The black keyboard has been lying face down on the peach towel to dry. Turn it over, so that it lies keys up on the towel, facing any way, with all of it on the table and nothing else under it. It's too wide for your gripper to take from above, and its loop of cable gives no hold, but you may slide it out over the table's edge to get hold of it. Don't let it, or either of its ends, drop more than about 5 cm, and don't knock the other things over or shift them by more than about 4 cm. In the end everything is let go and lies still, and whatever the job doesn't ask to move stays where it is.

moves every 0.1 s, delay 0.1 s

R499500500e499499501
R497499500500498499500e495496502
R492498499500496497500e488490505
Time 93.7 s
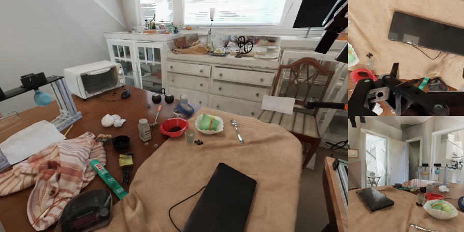C531 R569521328476597505469497405088e698479292

R487497499500493495500e479484508
R480495499499490493500e469477512
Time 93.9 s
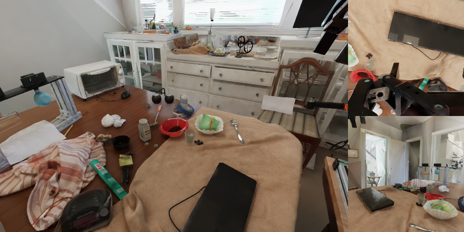C531 R568521328477597504470497405088e697477292

R473494498499487491500e458471516
R468495498498485489500e448467520
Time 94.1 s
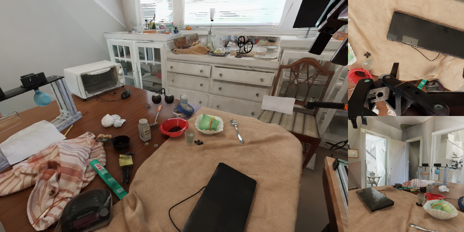C531 R565521327479598503475498403088e693475294

R462497498497483487500e438466524
R457499498496481485500e428466528
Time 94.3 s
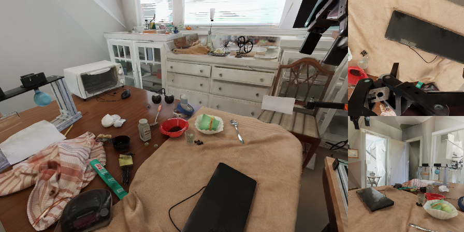C531 R561522327484599501482498402088e687471296

R452503498495479484500e419468531
R447507498494477484500e411473533
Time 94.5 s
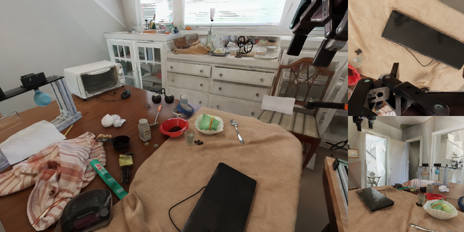C531 R555523327490600498491497400088e678466300

R442513498493476483500e404479536
R439519499492475483500e399487537
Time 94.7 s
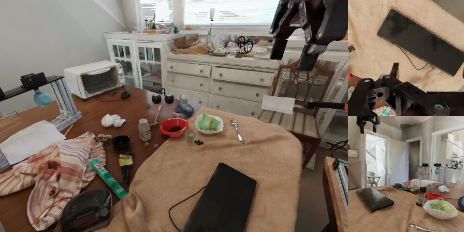C531 R548525326498600495502495400088e666463304

R438525499490475483500e394496539
R437532500489474483500e391507539
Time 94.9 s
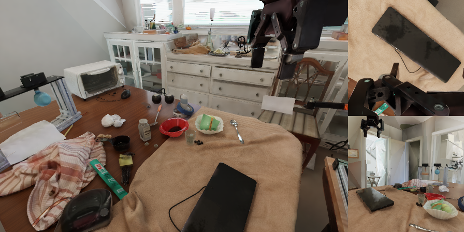C531 R540529325506599491513490401088e653461309

R437539500487474484500e390518539
R439547501486474484500e391529537
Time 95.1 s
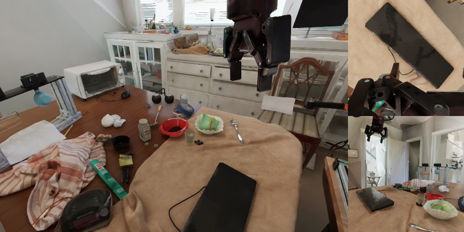C531 R532536324515598486524483404088e639462314

R442553501485475485500e393540536
R446559500484475486500e398550534
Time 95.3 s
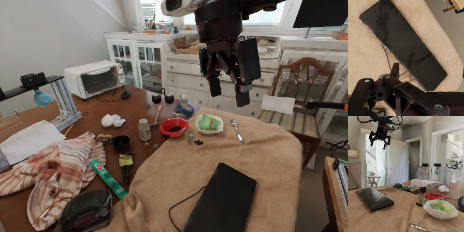C531 R524545324524595482534474409088e625466319

R450563500483476487500e404559532
R456567501482478488500e411567530
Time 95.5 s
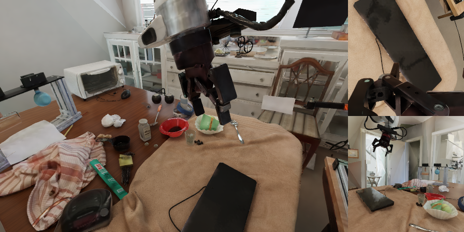C531 R518555323533592477542464417088e612473323

R462569502482479489500e418574527
R468571502482481490500e427578524
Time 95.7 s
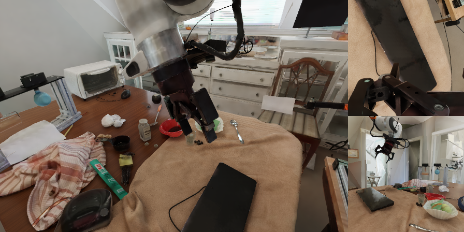C531 R513567322541587473547454425088e600482326

R474571501482482491500e436582520
R480569500482484492500e445583517
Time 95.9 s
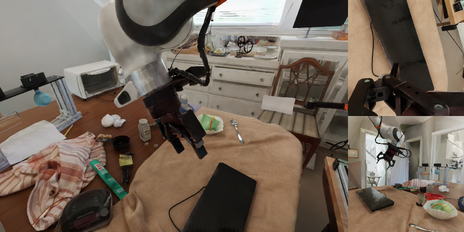C531 R510578321548582469551445433088e591492329

R486566500482486493500e453582513
R490561500483487494500e462579510
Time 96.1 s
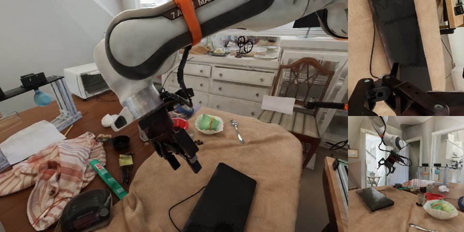C531 R509590320554577465552437442088e584502331

R494556500484489495500e469575508
R496549499486491496500e476569505
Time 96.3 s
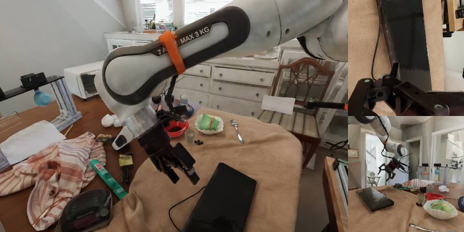C531 R509600319558572462553431451088e579512333

R498542500488492497500e482561503
R499533501490493498500e487552502
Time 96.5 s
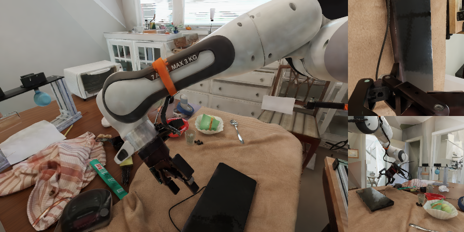C531 R510608318561568460553427457088e576520333

R499523502492494499500e491542501
R498513503495496499500e494531500
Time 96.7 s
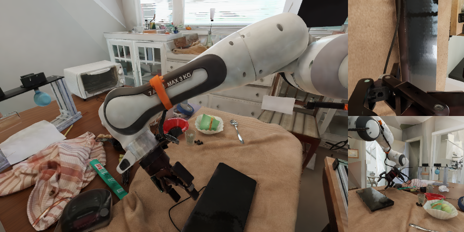C531 R510613318563565458553424461088e575526334

R497503504497497500500e496520500
R497498505498498501500
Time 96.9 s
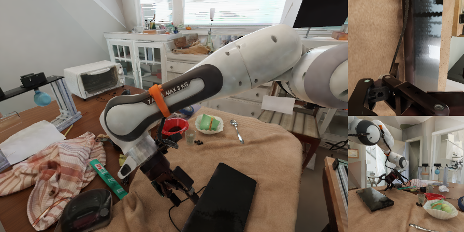C531 R510616317564564458552423463088e574529334

R497495506
R498494506
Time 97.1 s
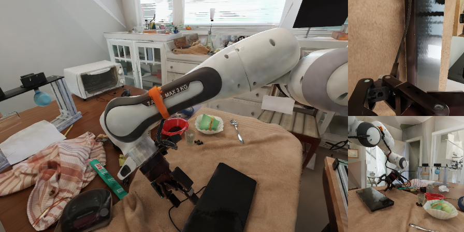C531 R510616317564564457552423463088e574530334

R499494506
R499495505
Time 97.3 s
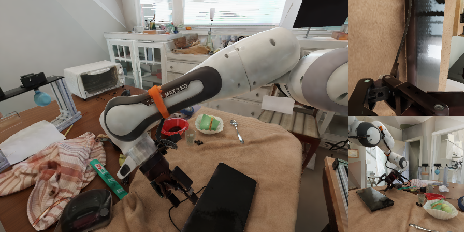C531 R510615318564564457553423464088e574530334

R499496504
R500498503
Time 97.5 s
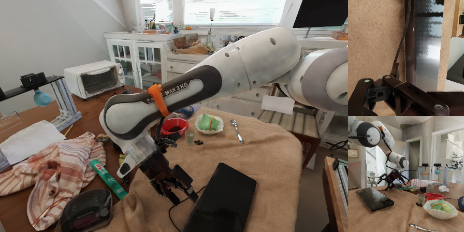C531 R510614318564564458553423464088e574530334

R500500501
hold
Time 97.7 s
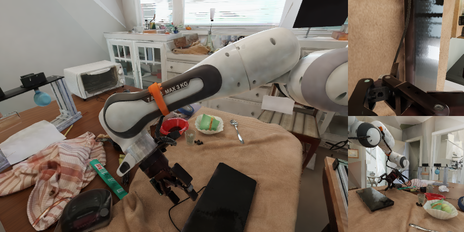C531 R509614319564564458554423465088e574530334

hold
hold
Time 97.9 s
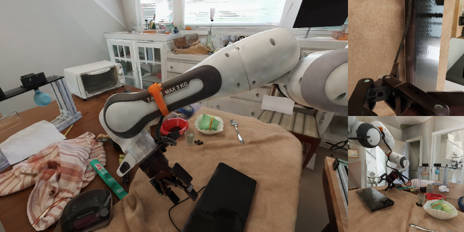C531 R510614319564564458554423465088e574531334

hold
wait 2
R501503499500499499460
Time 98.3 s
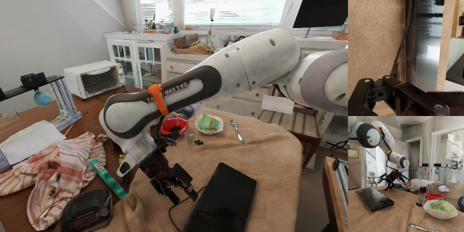C531 R510614319564564458554423465088e574531334

R502505499500499499460
R502507498500499500460
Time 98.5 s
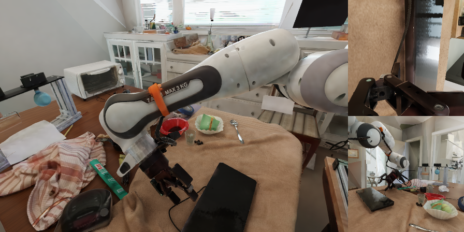C531 R510614319565564458553423465076e574531334

R502509497501500500463
R502510497501500500472
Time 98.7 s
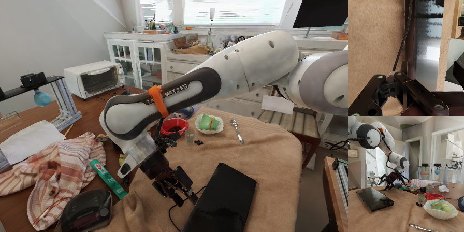C531 R510615319565563458553422466058e574532334

R501510497501500500481
R502511496501500501489
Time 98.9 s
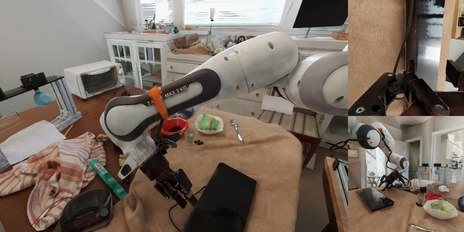C531 R511616318565563458553422466040e574532334

R502512496
R501512496
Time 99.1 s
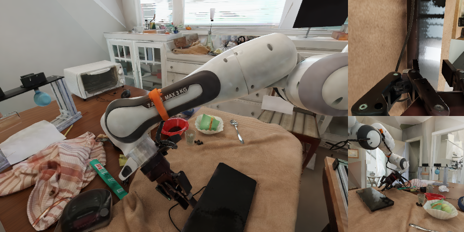C531 R511617318566563458552422466038e574532334

R501513496
R501513497501499501500
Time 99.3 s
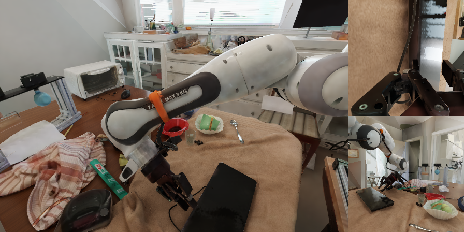C531 R511618318566562458552422466038e574532334

R501513497
R501514497
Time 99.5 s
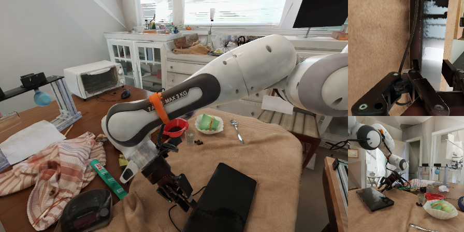C531 R512619318566562458552422466038e574533334

R499514497
R498513498
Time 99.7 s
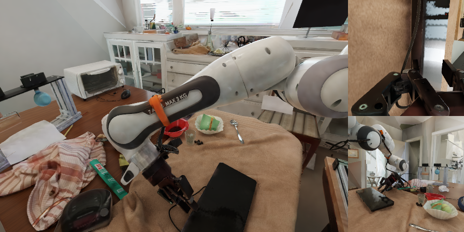C531 R512620317566562458552421467038e574533334

R498514498
R497515499
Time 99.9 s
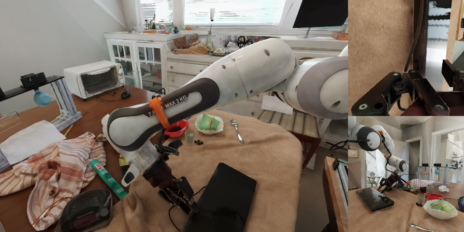C531 R512622317567562458552421467038e574534334

R497514499
R496514499
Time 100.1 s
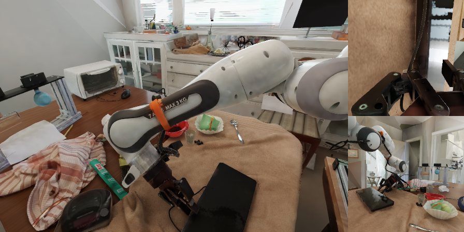C531 R513623317567562458552421467038e573535334

R496515499
R495514499502500502500
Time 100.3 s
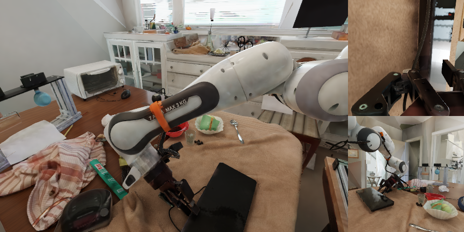C531 R513624317567561458552421467038e573535334

R495514499502500503500
R495515499502500503500
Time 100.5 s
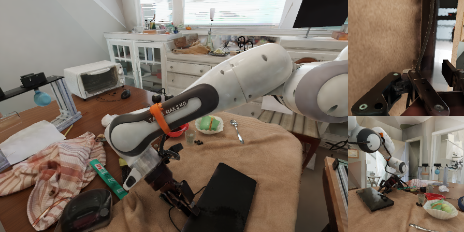C531 R513625317567561458552421467038e573536334

R495514499502500503500
R496514500
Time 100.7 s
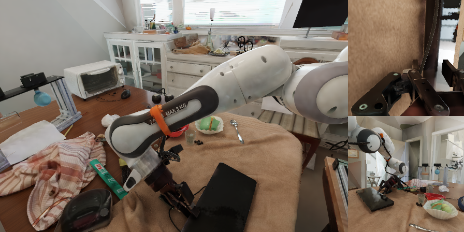C531 R513626317566562458552421467038e573536334

R496517500
R496518500
R496521500
R500500500500500500500
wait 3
R503501498
R506502496
R509502494
R512503492
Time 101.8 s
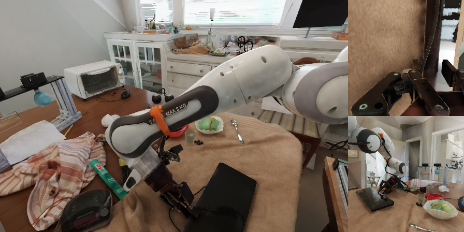C531 R513626317567562458552421467038e573536334

R513503491
R514503491
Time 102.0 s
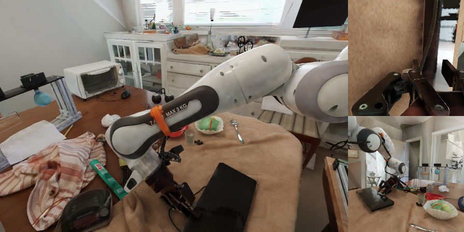C531 R514626316567561458552421467038e573535334

R514503491
R514503491
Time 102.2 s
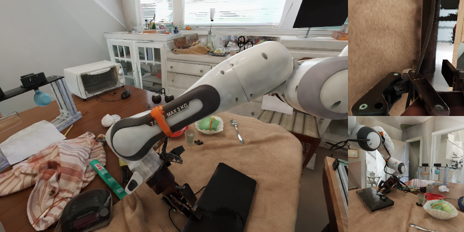C531 R515626315568561459552421467038e574533334

R514502492
R514502492
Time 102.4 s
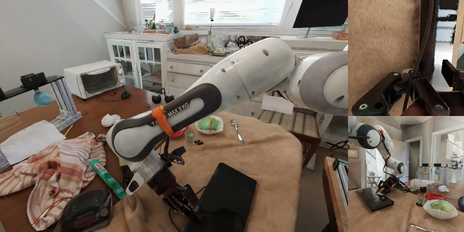C531 R516626315567562459552421467038e574531334

R512502493499502501462
R510502494499502500462
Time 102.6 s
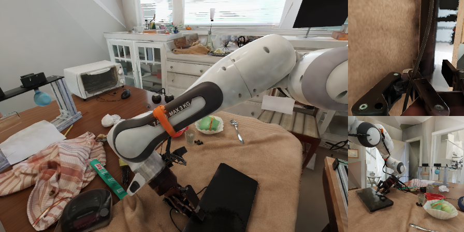C531 R517626315567562459552421467035e574529334

R509495494499502500466
R508488495499502501470
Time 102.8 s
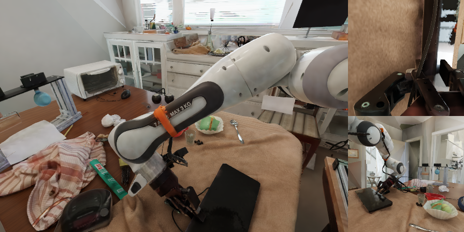C531 R517626314567562459552421467030e574529334

R507479495500502501470
R507470495500502501471
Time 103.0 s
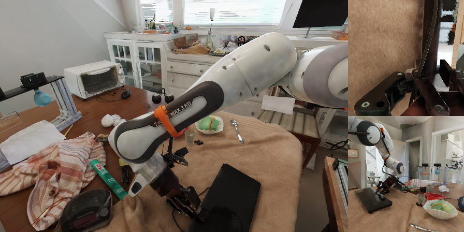C531 R518625314568562460552421467029e575527334

R506473495
R506479495499503500472
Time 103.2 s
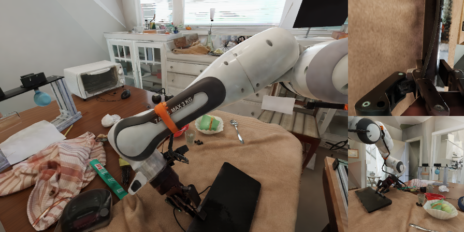C531 R518622314567562460553422467027e575525334

R507486494499503500474
R507490494499503499474
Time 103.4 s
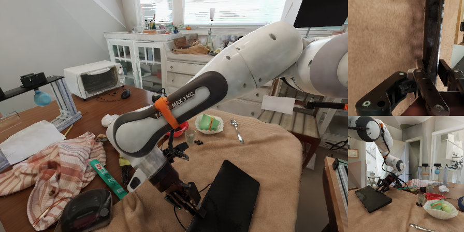C531 R518621315567563461553422467026e575524334

R507491494498503499474
R506491494499503500490
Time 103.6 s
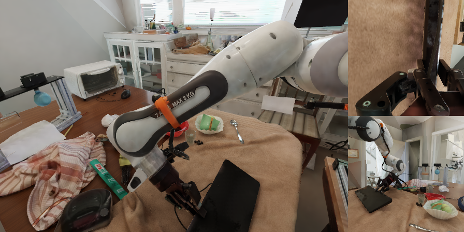C531 R518621315567562460553422467026e576523334

R506492494499503500490
R505495495
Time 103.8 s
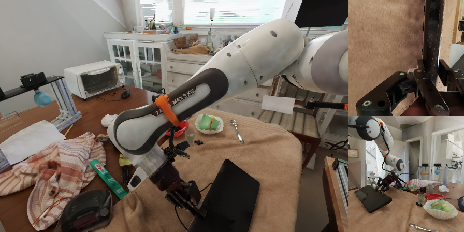C531 R518619314566562459553422467025e576521335

R505498495
R505502496
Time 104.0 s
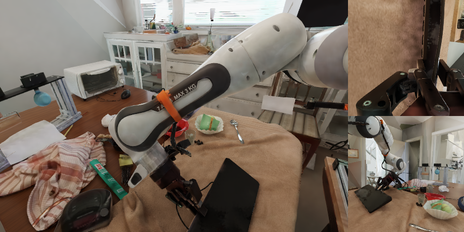C531 R518618314566563458553422467025e577520335

R503503497
R502504498
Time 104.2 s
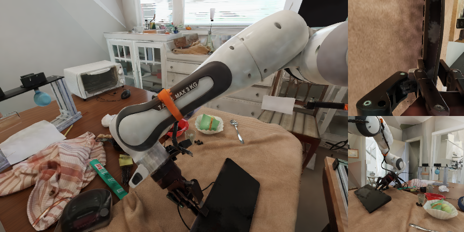C531 R519618313566562458553422467024e577519335

R500504499
R499503500
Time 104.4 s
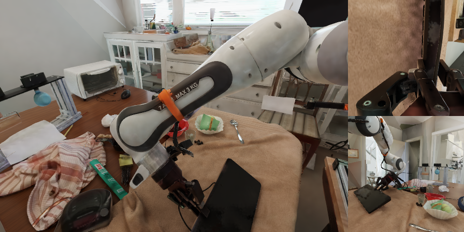C531 R519618313566562458552422467024e577519335

R499503500
R499503500
R499503500
R499503500
R498503500
R498503500
R498503500
R498503500
R498503500
R498503500
R498503500
R500493502505501506490
R501484504509501513490
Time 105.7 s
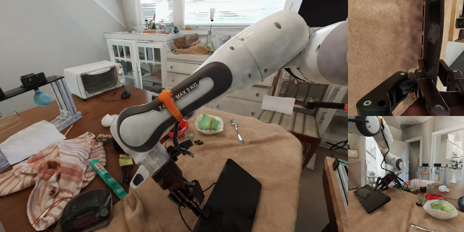C531 R520618313566562458552422466024e578517335

R502475509513503519490
R504466514516504523490
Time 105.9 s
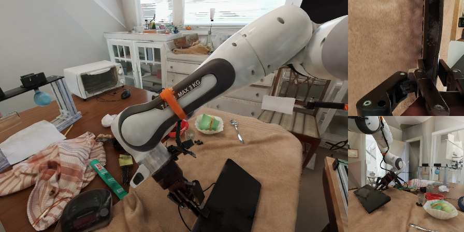C531 R518617313561568459557427463025e580512335

R508461523518505523490
R513459532519506523490
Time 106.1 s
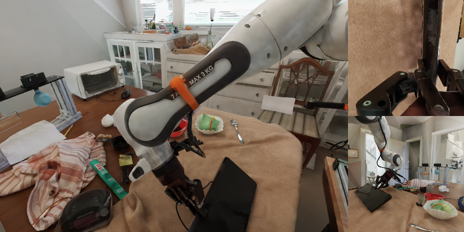C531 R516614313551578463564437456025e585502334

R517461539519507521490
R520464544519508520490
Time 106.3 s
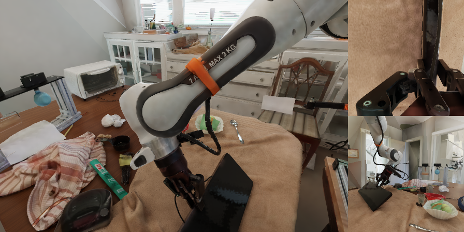C531 R515609317540586468569449449024e591492332

R520467546519509519490
R519470547519509519490
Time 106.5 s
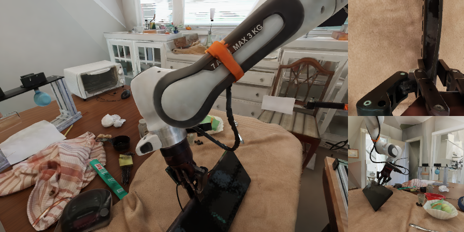C531 R515606322530592473570460441024e598484331

R518472546520509518490
R516473544520509518490
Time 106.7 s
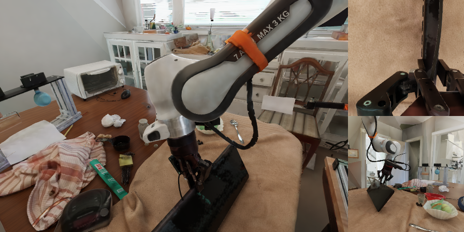C531 R515604327520596479570471435024e604479329

R515475541521509518490
R514476539522509518490
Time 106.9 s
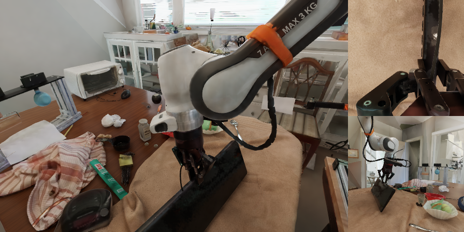C531 R515602332510599487568484429024e609475327

R514479534522508517490
R514482530523507517490
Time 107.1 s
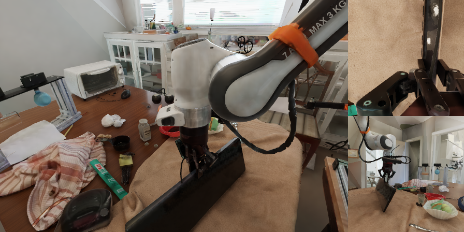C531 R515600336502600497566497425024e614471325

R515486524522506516490
R516489519521505516490
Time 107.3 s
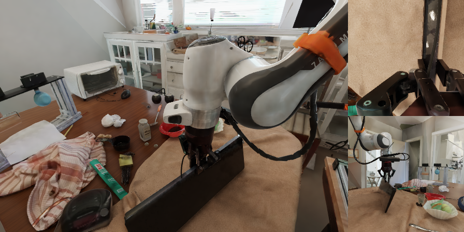C531 R515599338494599508562510422024e618469322

R518493513520503515490
R520496510519502514490
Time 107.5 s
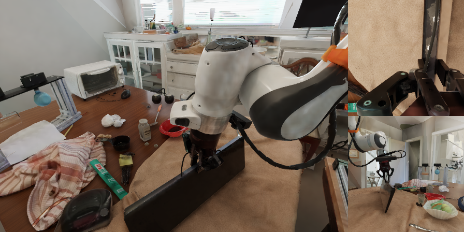C531 R516598338486597518559523423024e620468320

R522499506518502513490
R524502503517502511490
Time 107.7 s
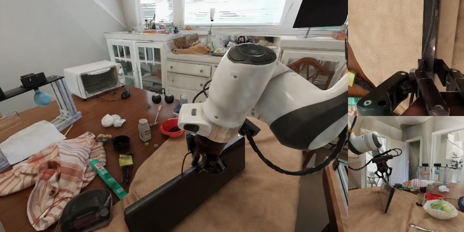C531 R516598337478594527557535425023e622467319

R525505500515502510490
R527508498514502509490
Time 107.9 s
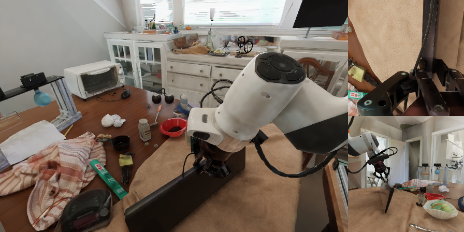C531 R517597336472589535554545429022e624466318

R526511498512502507490
R526515499510502505490
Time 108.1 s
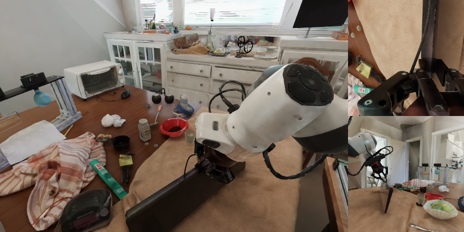C531 R518597335466585541550553432021e625466317

R524517501509502502490
R524519502508502501490
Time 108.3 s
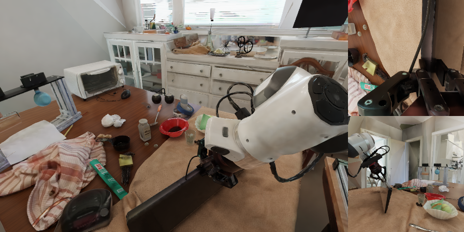C531 R519597334463582544548558434020e626465316

R523524502505502499521
R523528502503502497521
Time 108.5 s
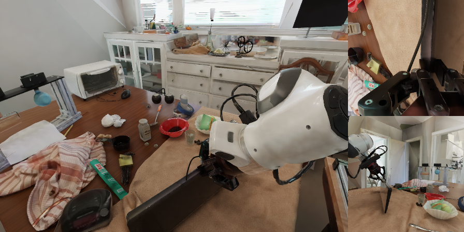C531 R519597334461579547546561436019e625465316

R524531501502502496521
R523531502503502496512
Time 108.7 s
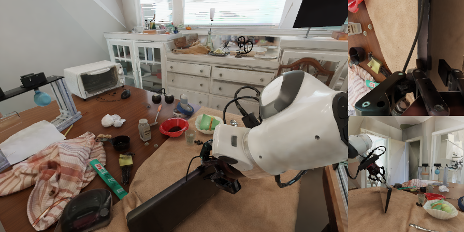C531 R520598333460579547545561435036e625466316

R526534498507502499500
R530539494511502501500
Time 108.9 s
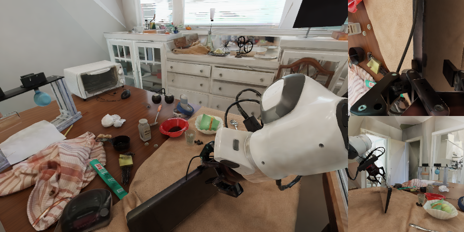C531 R520599333459577549544564437041e624466315

R534543488513502503493
R538548483514502504493
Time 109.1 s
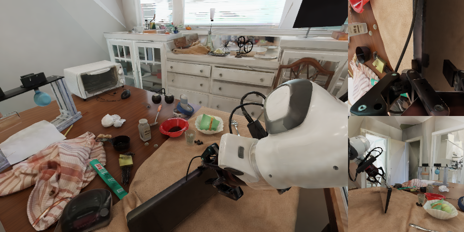C531 R520599332455570556540571442039e623466314

R540554480512501503462
R539556482506501499466
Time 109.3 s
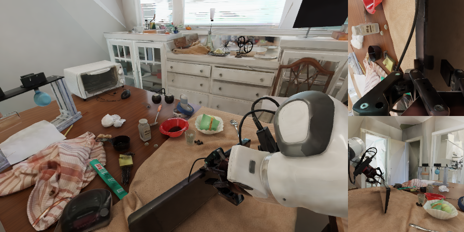C531 R521598331451560563533580450032e623466312

R539562481504500497469
R539564482502500495478e462517492
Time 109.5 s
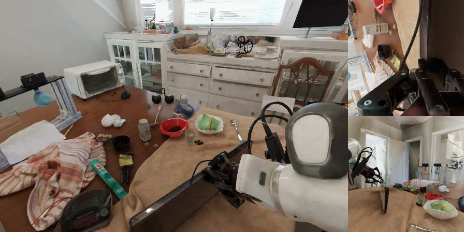C531 R522597330449557565531582452022e622467310

R539563483501500494479
R535563487497500491479
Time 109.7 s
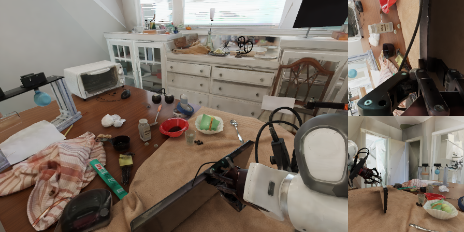C531 R523597328447550568527586458021e621467309

R532563491494500489479
R533568490492501488490
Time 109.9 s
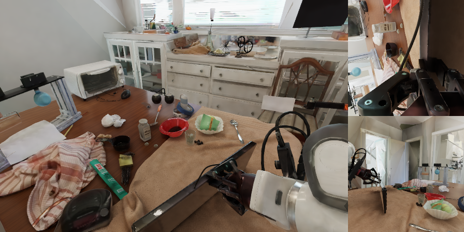C531 R524597328446549569527587459021e621467309

R532568491492501488490
R532568491492501488490
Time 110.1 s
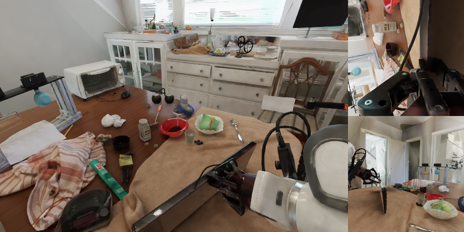C531 R524597328446549569527587459021e621467309

R532568491492501488490
R532568491492501488490
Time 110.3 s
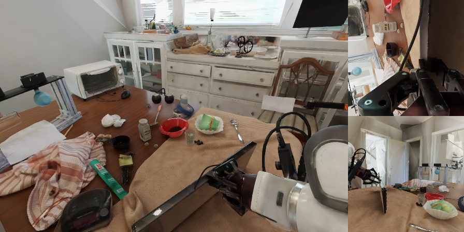C531 R524597328446549569526587459021e621467309

R532568491492501488490
R532568491492501488490
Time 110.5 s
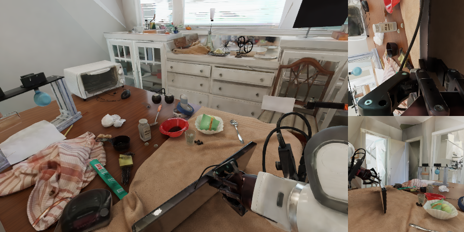C531 R524597327446548569526587459021e621467308

R532568492492501488490
R532568492491501488490
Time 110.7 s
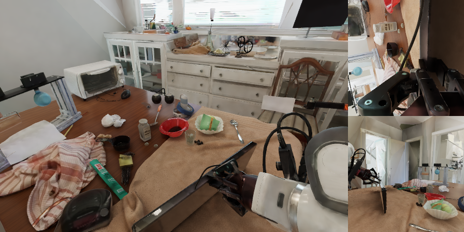C531 R524597327446548569526588459021e621467308

R532568492491501487490
R532568492491501487490
R532568492491501487490
R532568492491501487490
R532568492491501487490
R500500500500500500490
hold
R501500500
R501499500
R502498500
R502498501
R502498501
R504501499
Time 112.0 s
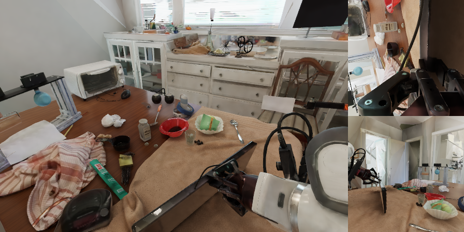C531 R524597327446548569526588459019e621467308

R506505496501500500482
R509508493502500500485
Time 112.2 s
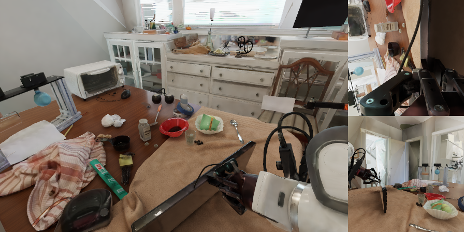C531 R524596327446547569525588460013e621467308

R512510490502500501488
R514512488503500501491
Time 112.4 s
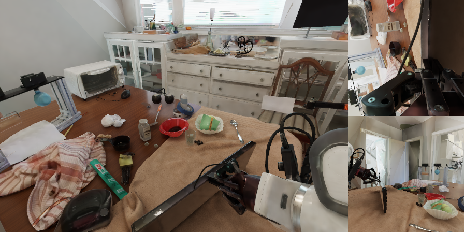C531 R524596326445545570524589461007e621467308

R514514488503500500494
R513515490
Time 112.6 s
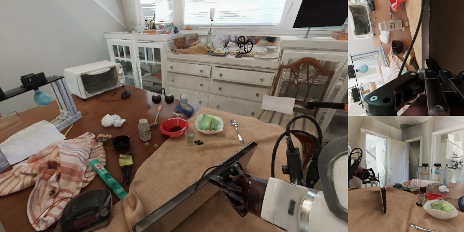C531 R526596324443543570522590462000e621467307

R511514494502501499500
R508505500504502500500
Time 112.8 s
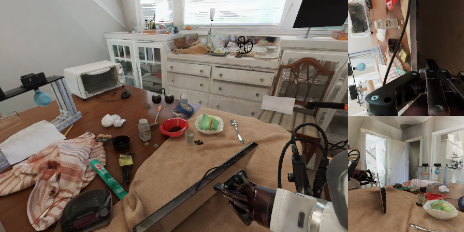C531 R527600321443545569524589461000e619468306

R507498503506502502500
R506495503506502502500
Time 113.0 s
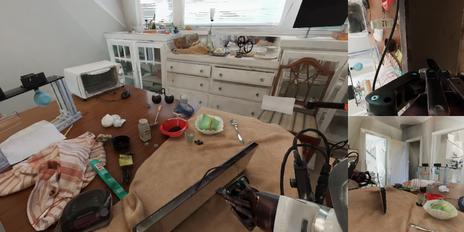C531 R528601320443545569524589461000e618469305

R507494502506502502500
R506494505506502502500
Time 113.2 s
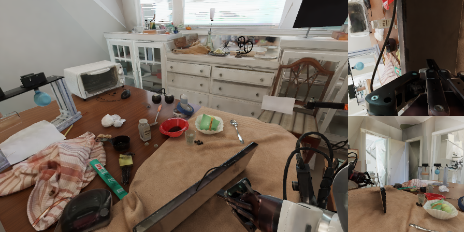C531 R529602319443544569523590462000e617469305

R505493507506502501500
R504492509505502501500
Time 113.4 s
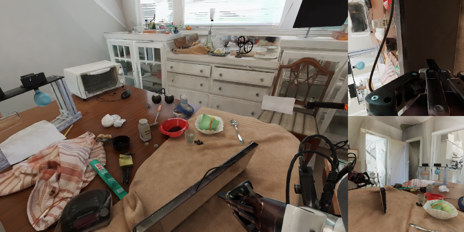C531 R529602318442543569522590463000e616469304

R504492510505502501500
R503491510504502501500
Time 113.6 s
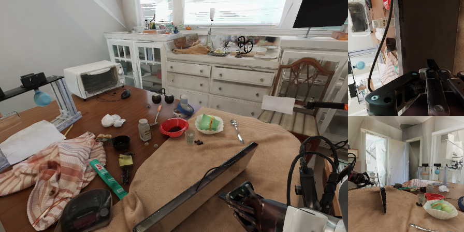C531 R529602318442543569522590463000e616470304

R503491510504502500500
R503493508504502500500
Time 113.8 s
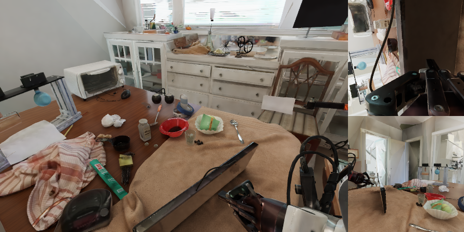C531 R529602319443542571521591464000e616470304

R502494505503501500500
R501495503
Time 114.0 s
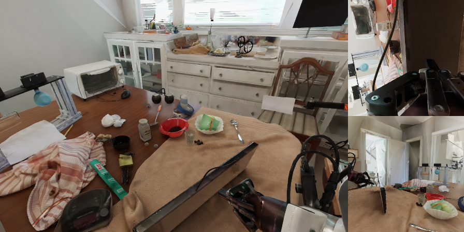C531 R530601320443540572520591465000e616470304

R501497501
R500498501
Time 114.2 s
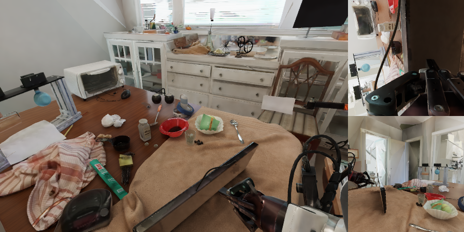C531 R530601320443540572520592465000e616470304

R500498501
R500498501
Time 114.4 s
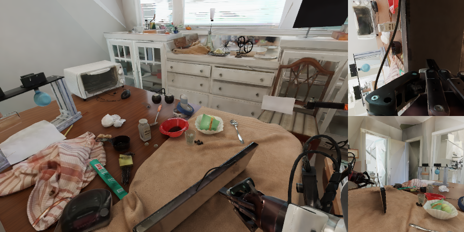C531 R530601320443540572520592466000e616470304

R500498501
hold
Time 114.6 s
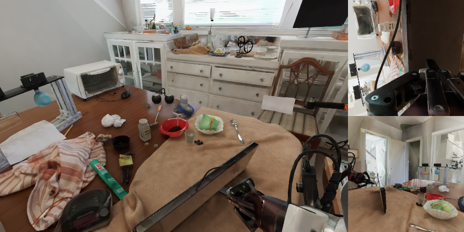C531 R530600320443540572521592466000e616469304

hold
hold
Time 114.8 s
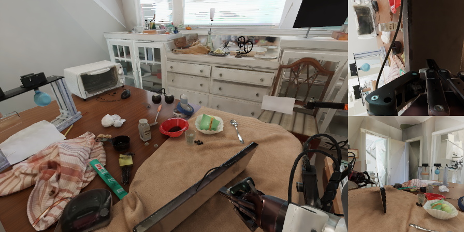C531 R530600320443539572521592466000e617469304

hold
hold
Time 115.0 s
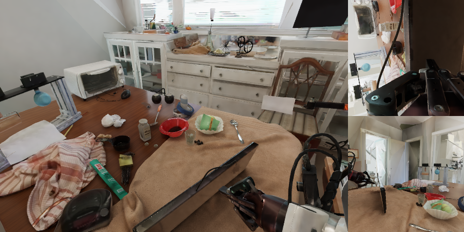C531 R530600321443539572521592466000e617469304

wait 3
R499490498495499493518
R499480497491498487518
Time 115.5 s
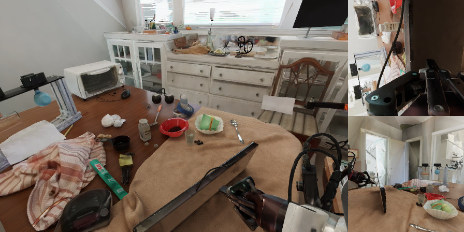C531 R530600320444541572522591466003e618469304

R498470498485498484533
R496462502482498484524
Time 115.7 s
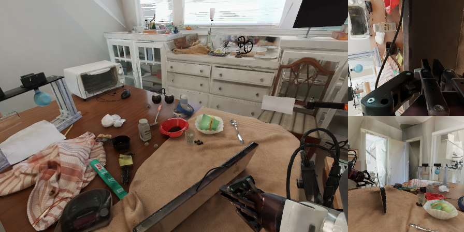C531 R530598319448550569530587460021e624466306

R495465507480498485534
R496471510479499485525
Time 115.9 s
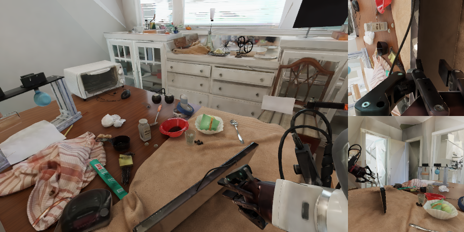C531 R529592319452561563538579452038e632464308

R496482512479499485532
R495490513480499485524
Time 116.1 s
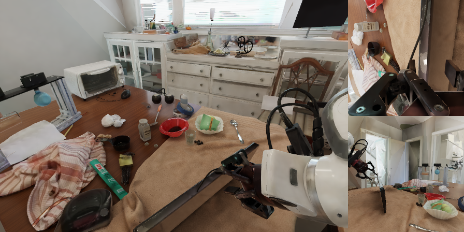C531 R529588321458571556544570443055e638462310

R492498513481499485519
R489503514482499486511
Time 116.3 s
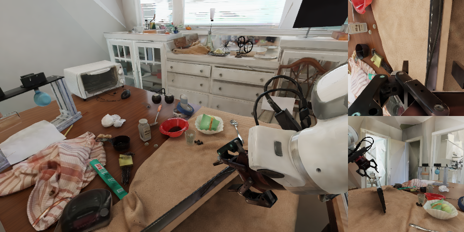C531 R529587322464580548549560436072e641462311

R486509513482499486500
R486514513483499487500
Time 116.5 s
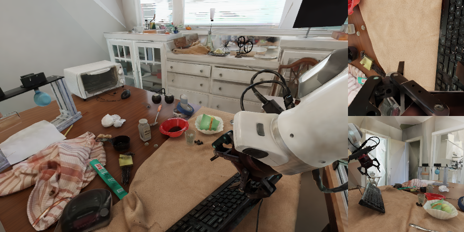C531 R528586323470587540553550431074e641462312

R485521513484499487500
R485527512484499487500
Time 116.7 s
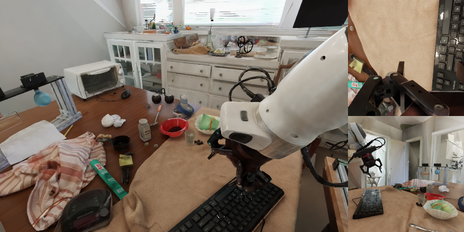C531 R528587325476592531556540427074e639462313

R485532511486499488500
R485533510489499490500
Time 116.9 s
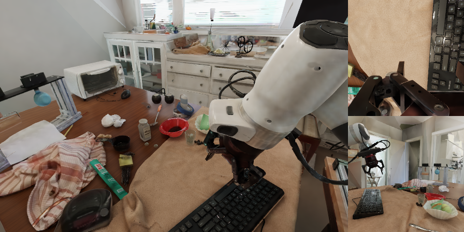C531 R527590326481595523558530424074e636463314

R487530509492499492500
R489527507495500494500
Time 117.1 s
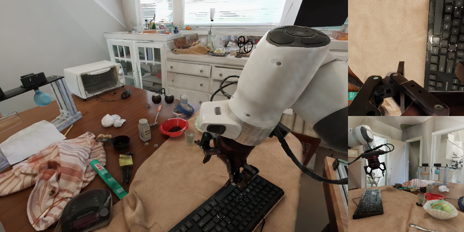C531 R526594326485597518560524423074e632464315

R490523507496500496500
R491521506497500497500
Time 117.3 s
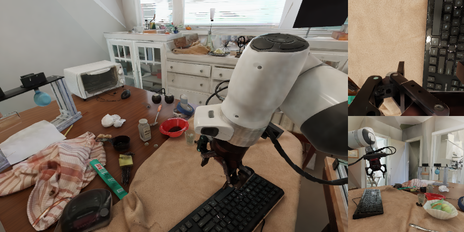C531 R525596327487598516560521423074e629464315

R492519506498500497500
R492518506498500497500
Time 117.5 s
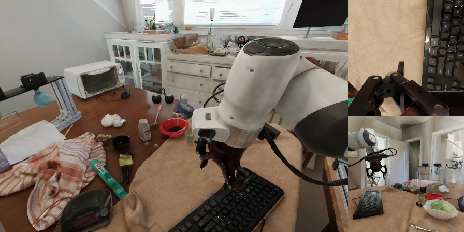C531 R525598327488598515561519423074e628465315

R492518506498500497482
R492518506498501498482
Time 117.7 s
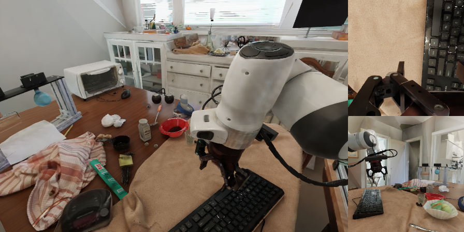C531 R525599327489598514561518423071e626465315

R493515506499501498460
R493513505499501499460
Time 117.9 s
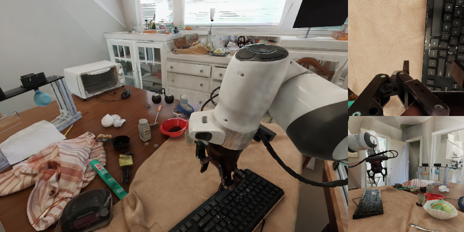C531 R525600327489599513561517422053e625466315

R494511504500500499460
R494509504500500499460
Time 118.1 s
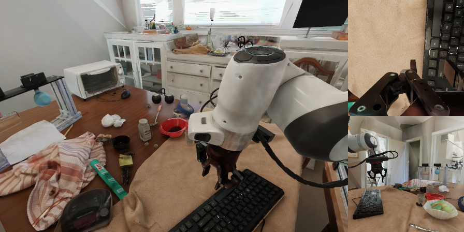C531 R525601327489599513561517422035e625466315

R494509504500500499465
R494509504500500499475
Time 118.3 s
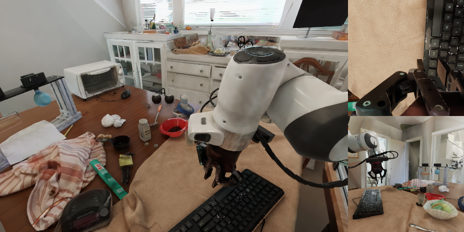C531 R524601328489599513561517422017e624466316

R495508504500500499484
R496506502500500499493
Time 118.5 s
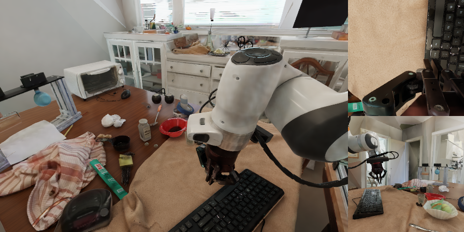C531 R524602328490599513561516422000e623466316

R497504501
R499501499
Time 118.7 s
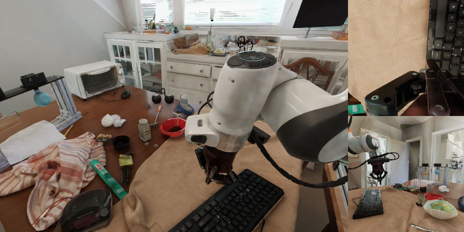C531 R523603329491599513561516422000e622467316

hold
R501498500
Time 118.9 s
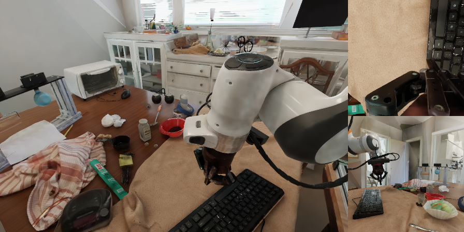C531 R523604328491599513561516422000e621467316

R502498500
R502498501
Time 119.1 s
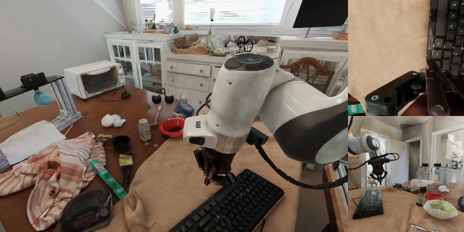C531 R523603329490599513561516422000e621467316

R502498501
R502498501
R502498500
R502498500
R502498500
R502498500
R502499500
R503499500
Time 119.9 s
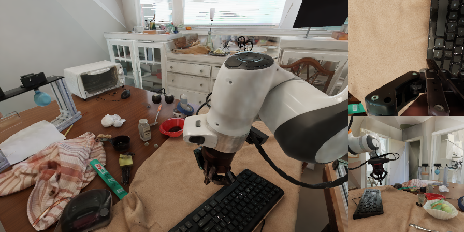C531 R522603329490599513561516422000e621467316

R503500500
R503500500
R503501500
R502500500
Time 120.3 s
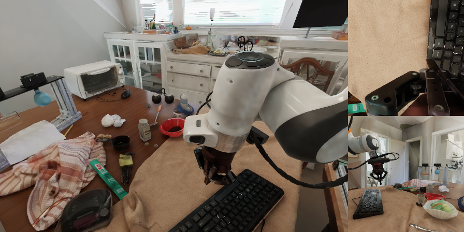C531 R523603329490599513561516422000e622467316

hold
hold
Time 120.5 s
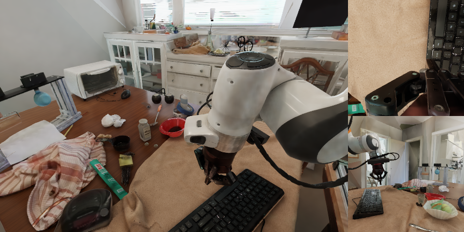C531 R523603329490599513561516423000e622467316

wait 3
R500485500500501500529
R500470500500501500529
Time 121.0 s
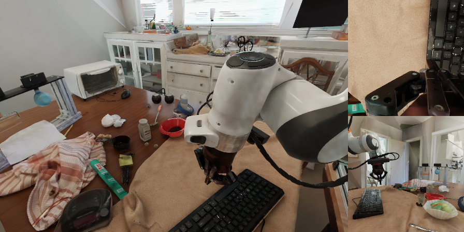C531 R523603329490599513561516423004e622467316

R500457500500500500540
R499448499499500500540
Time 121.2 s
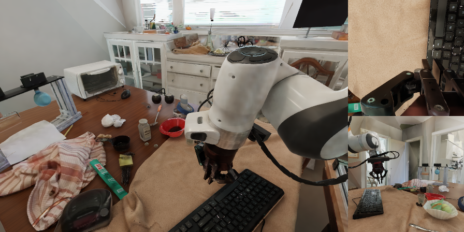C531 R524598329490599514561517422021e626465316

R498446498499500500540
R498447497498500500540
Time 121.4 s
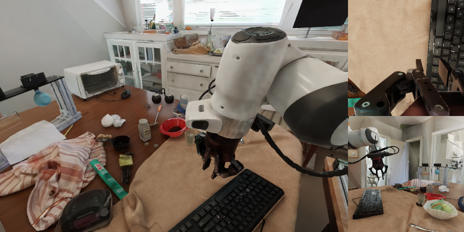C531 R524590330490598515561518423038e631464315

R498464496497500499540
R498480495497500499540
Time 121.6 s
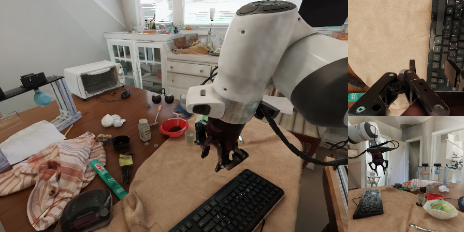C531 R524582330490598516560519422055e635463315

R497493495497499499533
R496501495497499499525
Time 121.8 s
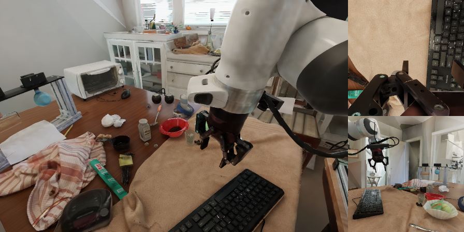C531 R524580330490598516560519422072e637462314

R495502495497499499516
R495502495497500499508
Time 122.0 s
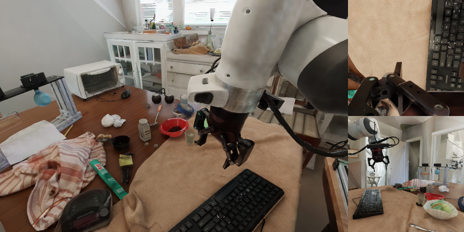C531 R524580330490598515561518423088e637462314

R495502496
R495502497
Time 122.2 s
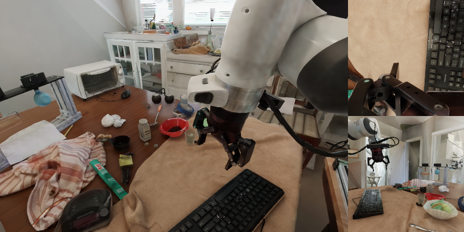C531 R524580329490599514561517422088e637462314

R495502499
R496501500
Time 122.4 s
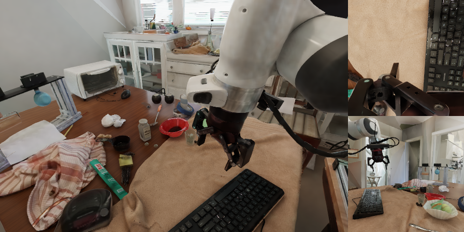C531 R524580328490599513561516422088e636463314

R498501500
hold
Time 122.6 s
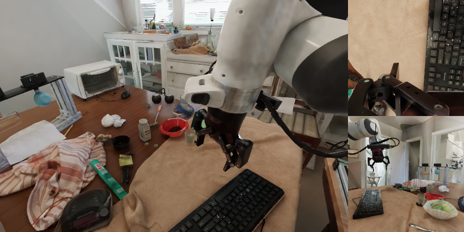C531 R523581328491599513561516422088e635463314

hold
hold
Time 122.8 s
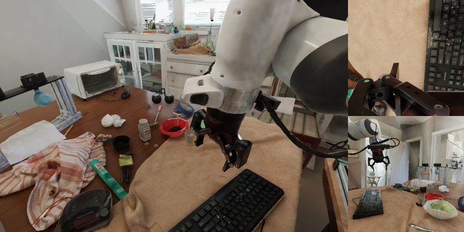C531 R523581328491599513561516422088e635463314

hold
hold
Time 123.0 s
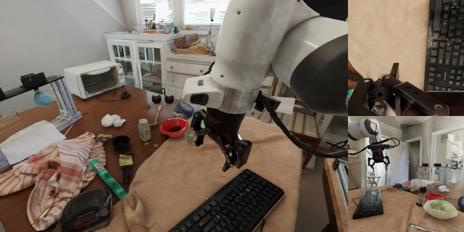C531 R523581328491599513561516422088e635463314

hold
hold
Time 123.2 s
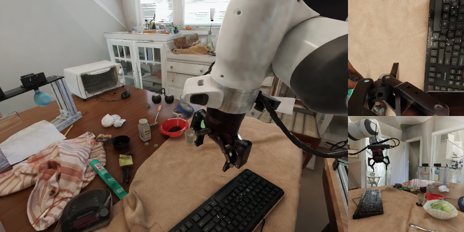C531 R523581328491599513561516422088e635463314

hold
hold
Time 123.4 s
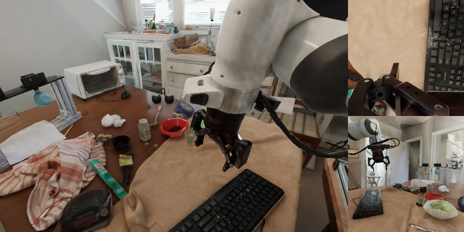C531 R523581328491599513561516422088e635463314

hold
hold
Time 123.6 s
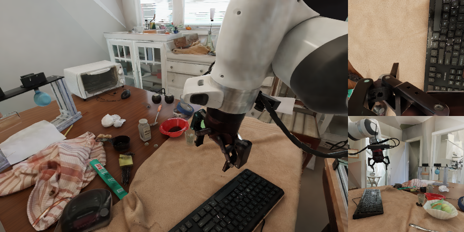C531 R523581328491599513561516422088e635463314

hold
hold
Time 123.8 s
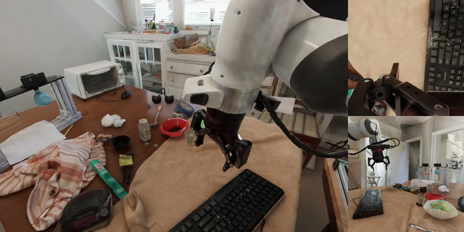C531 R523581328491599513561516422088e635463314

done
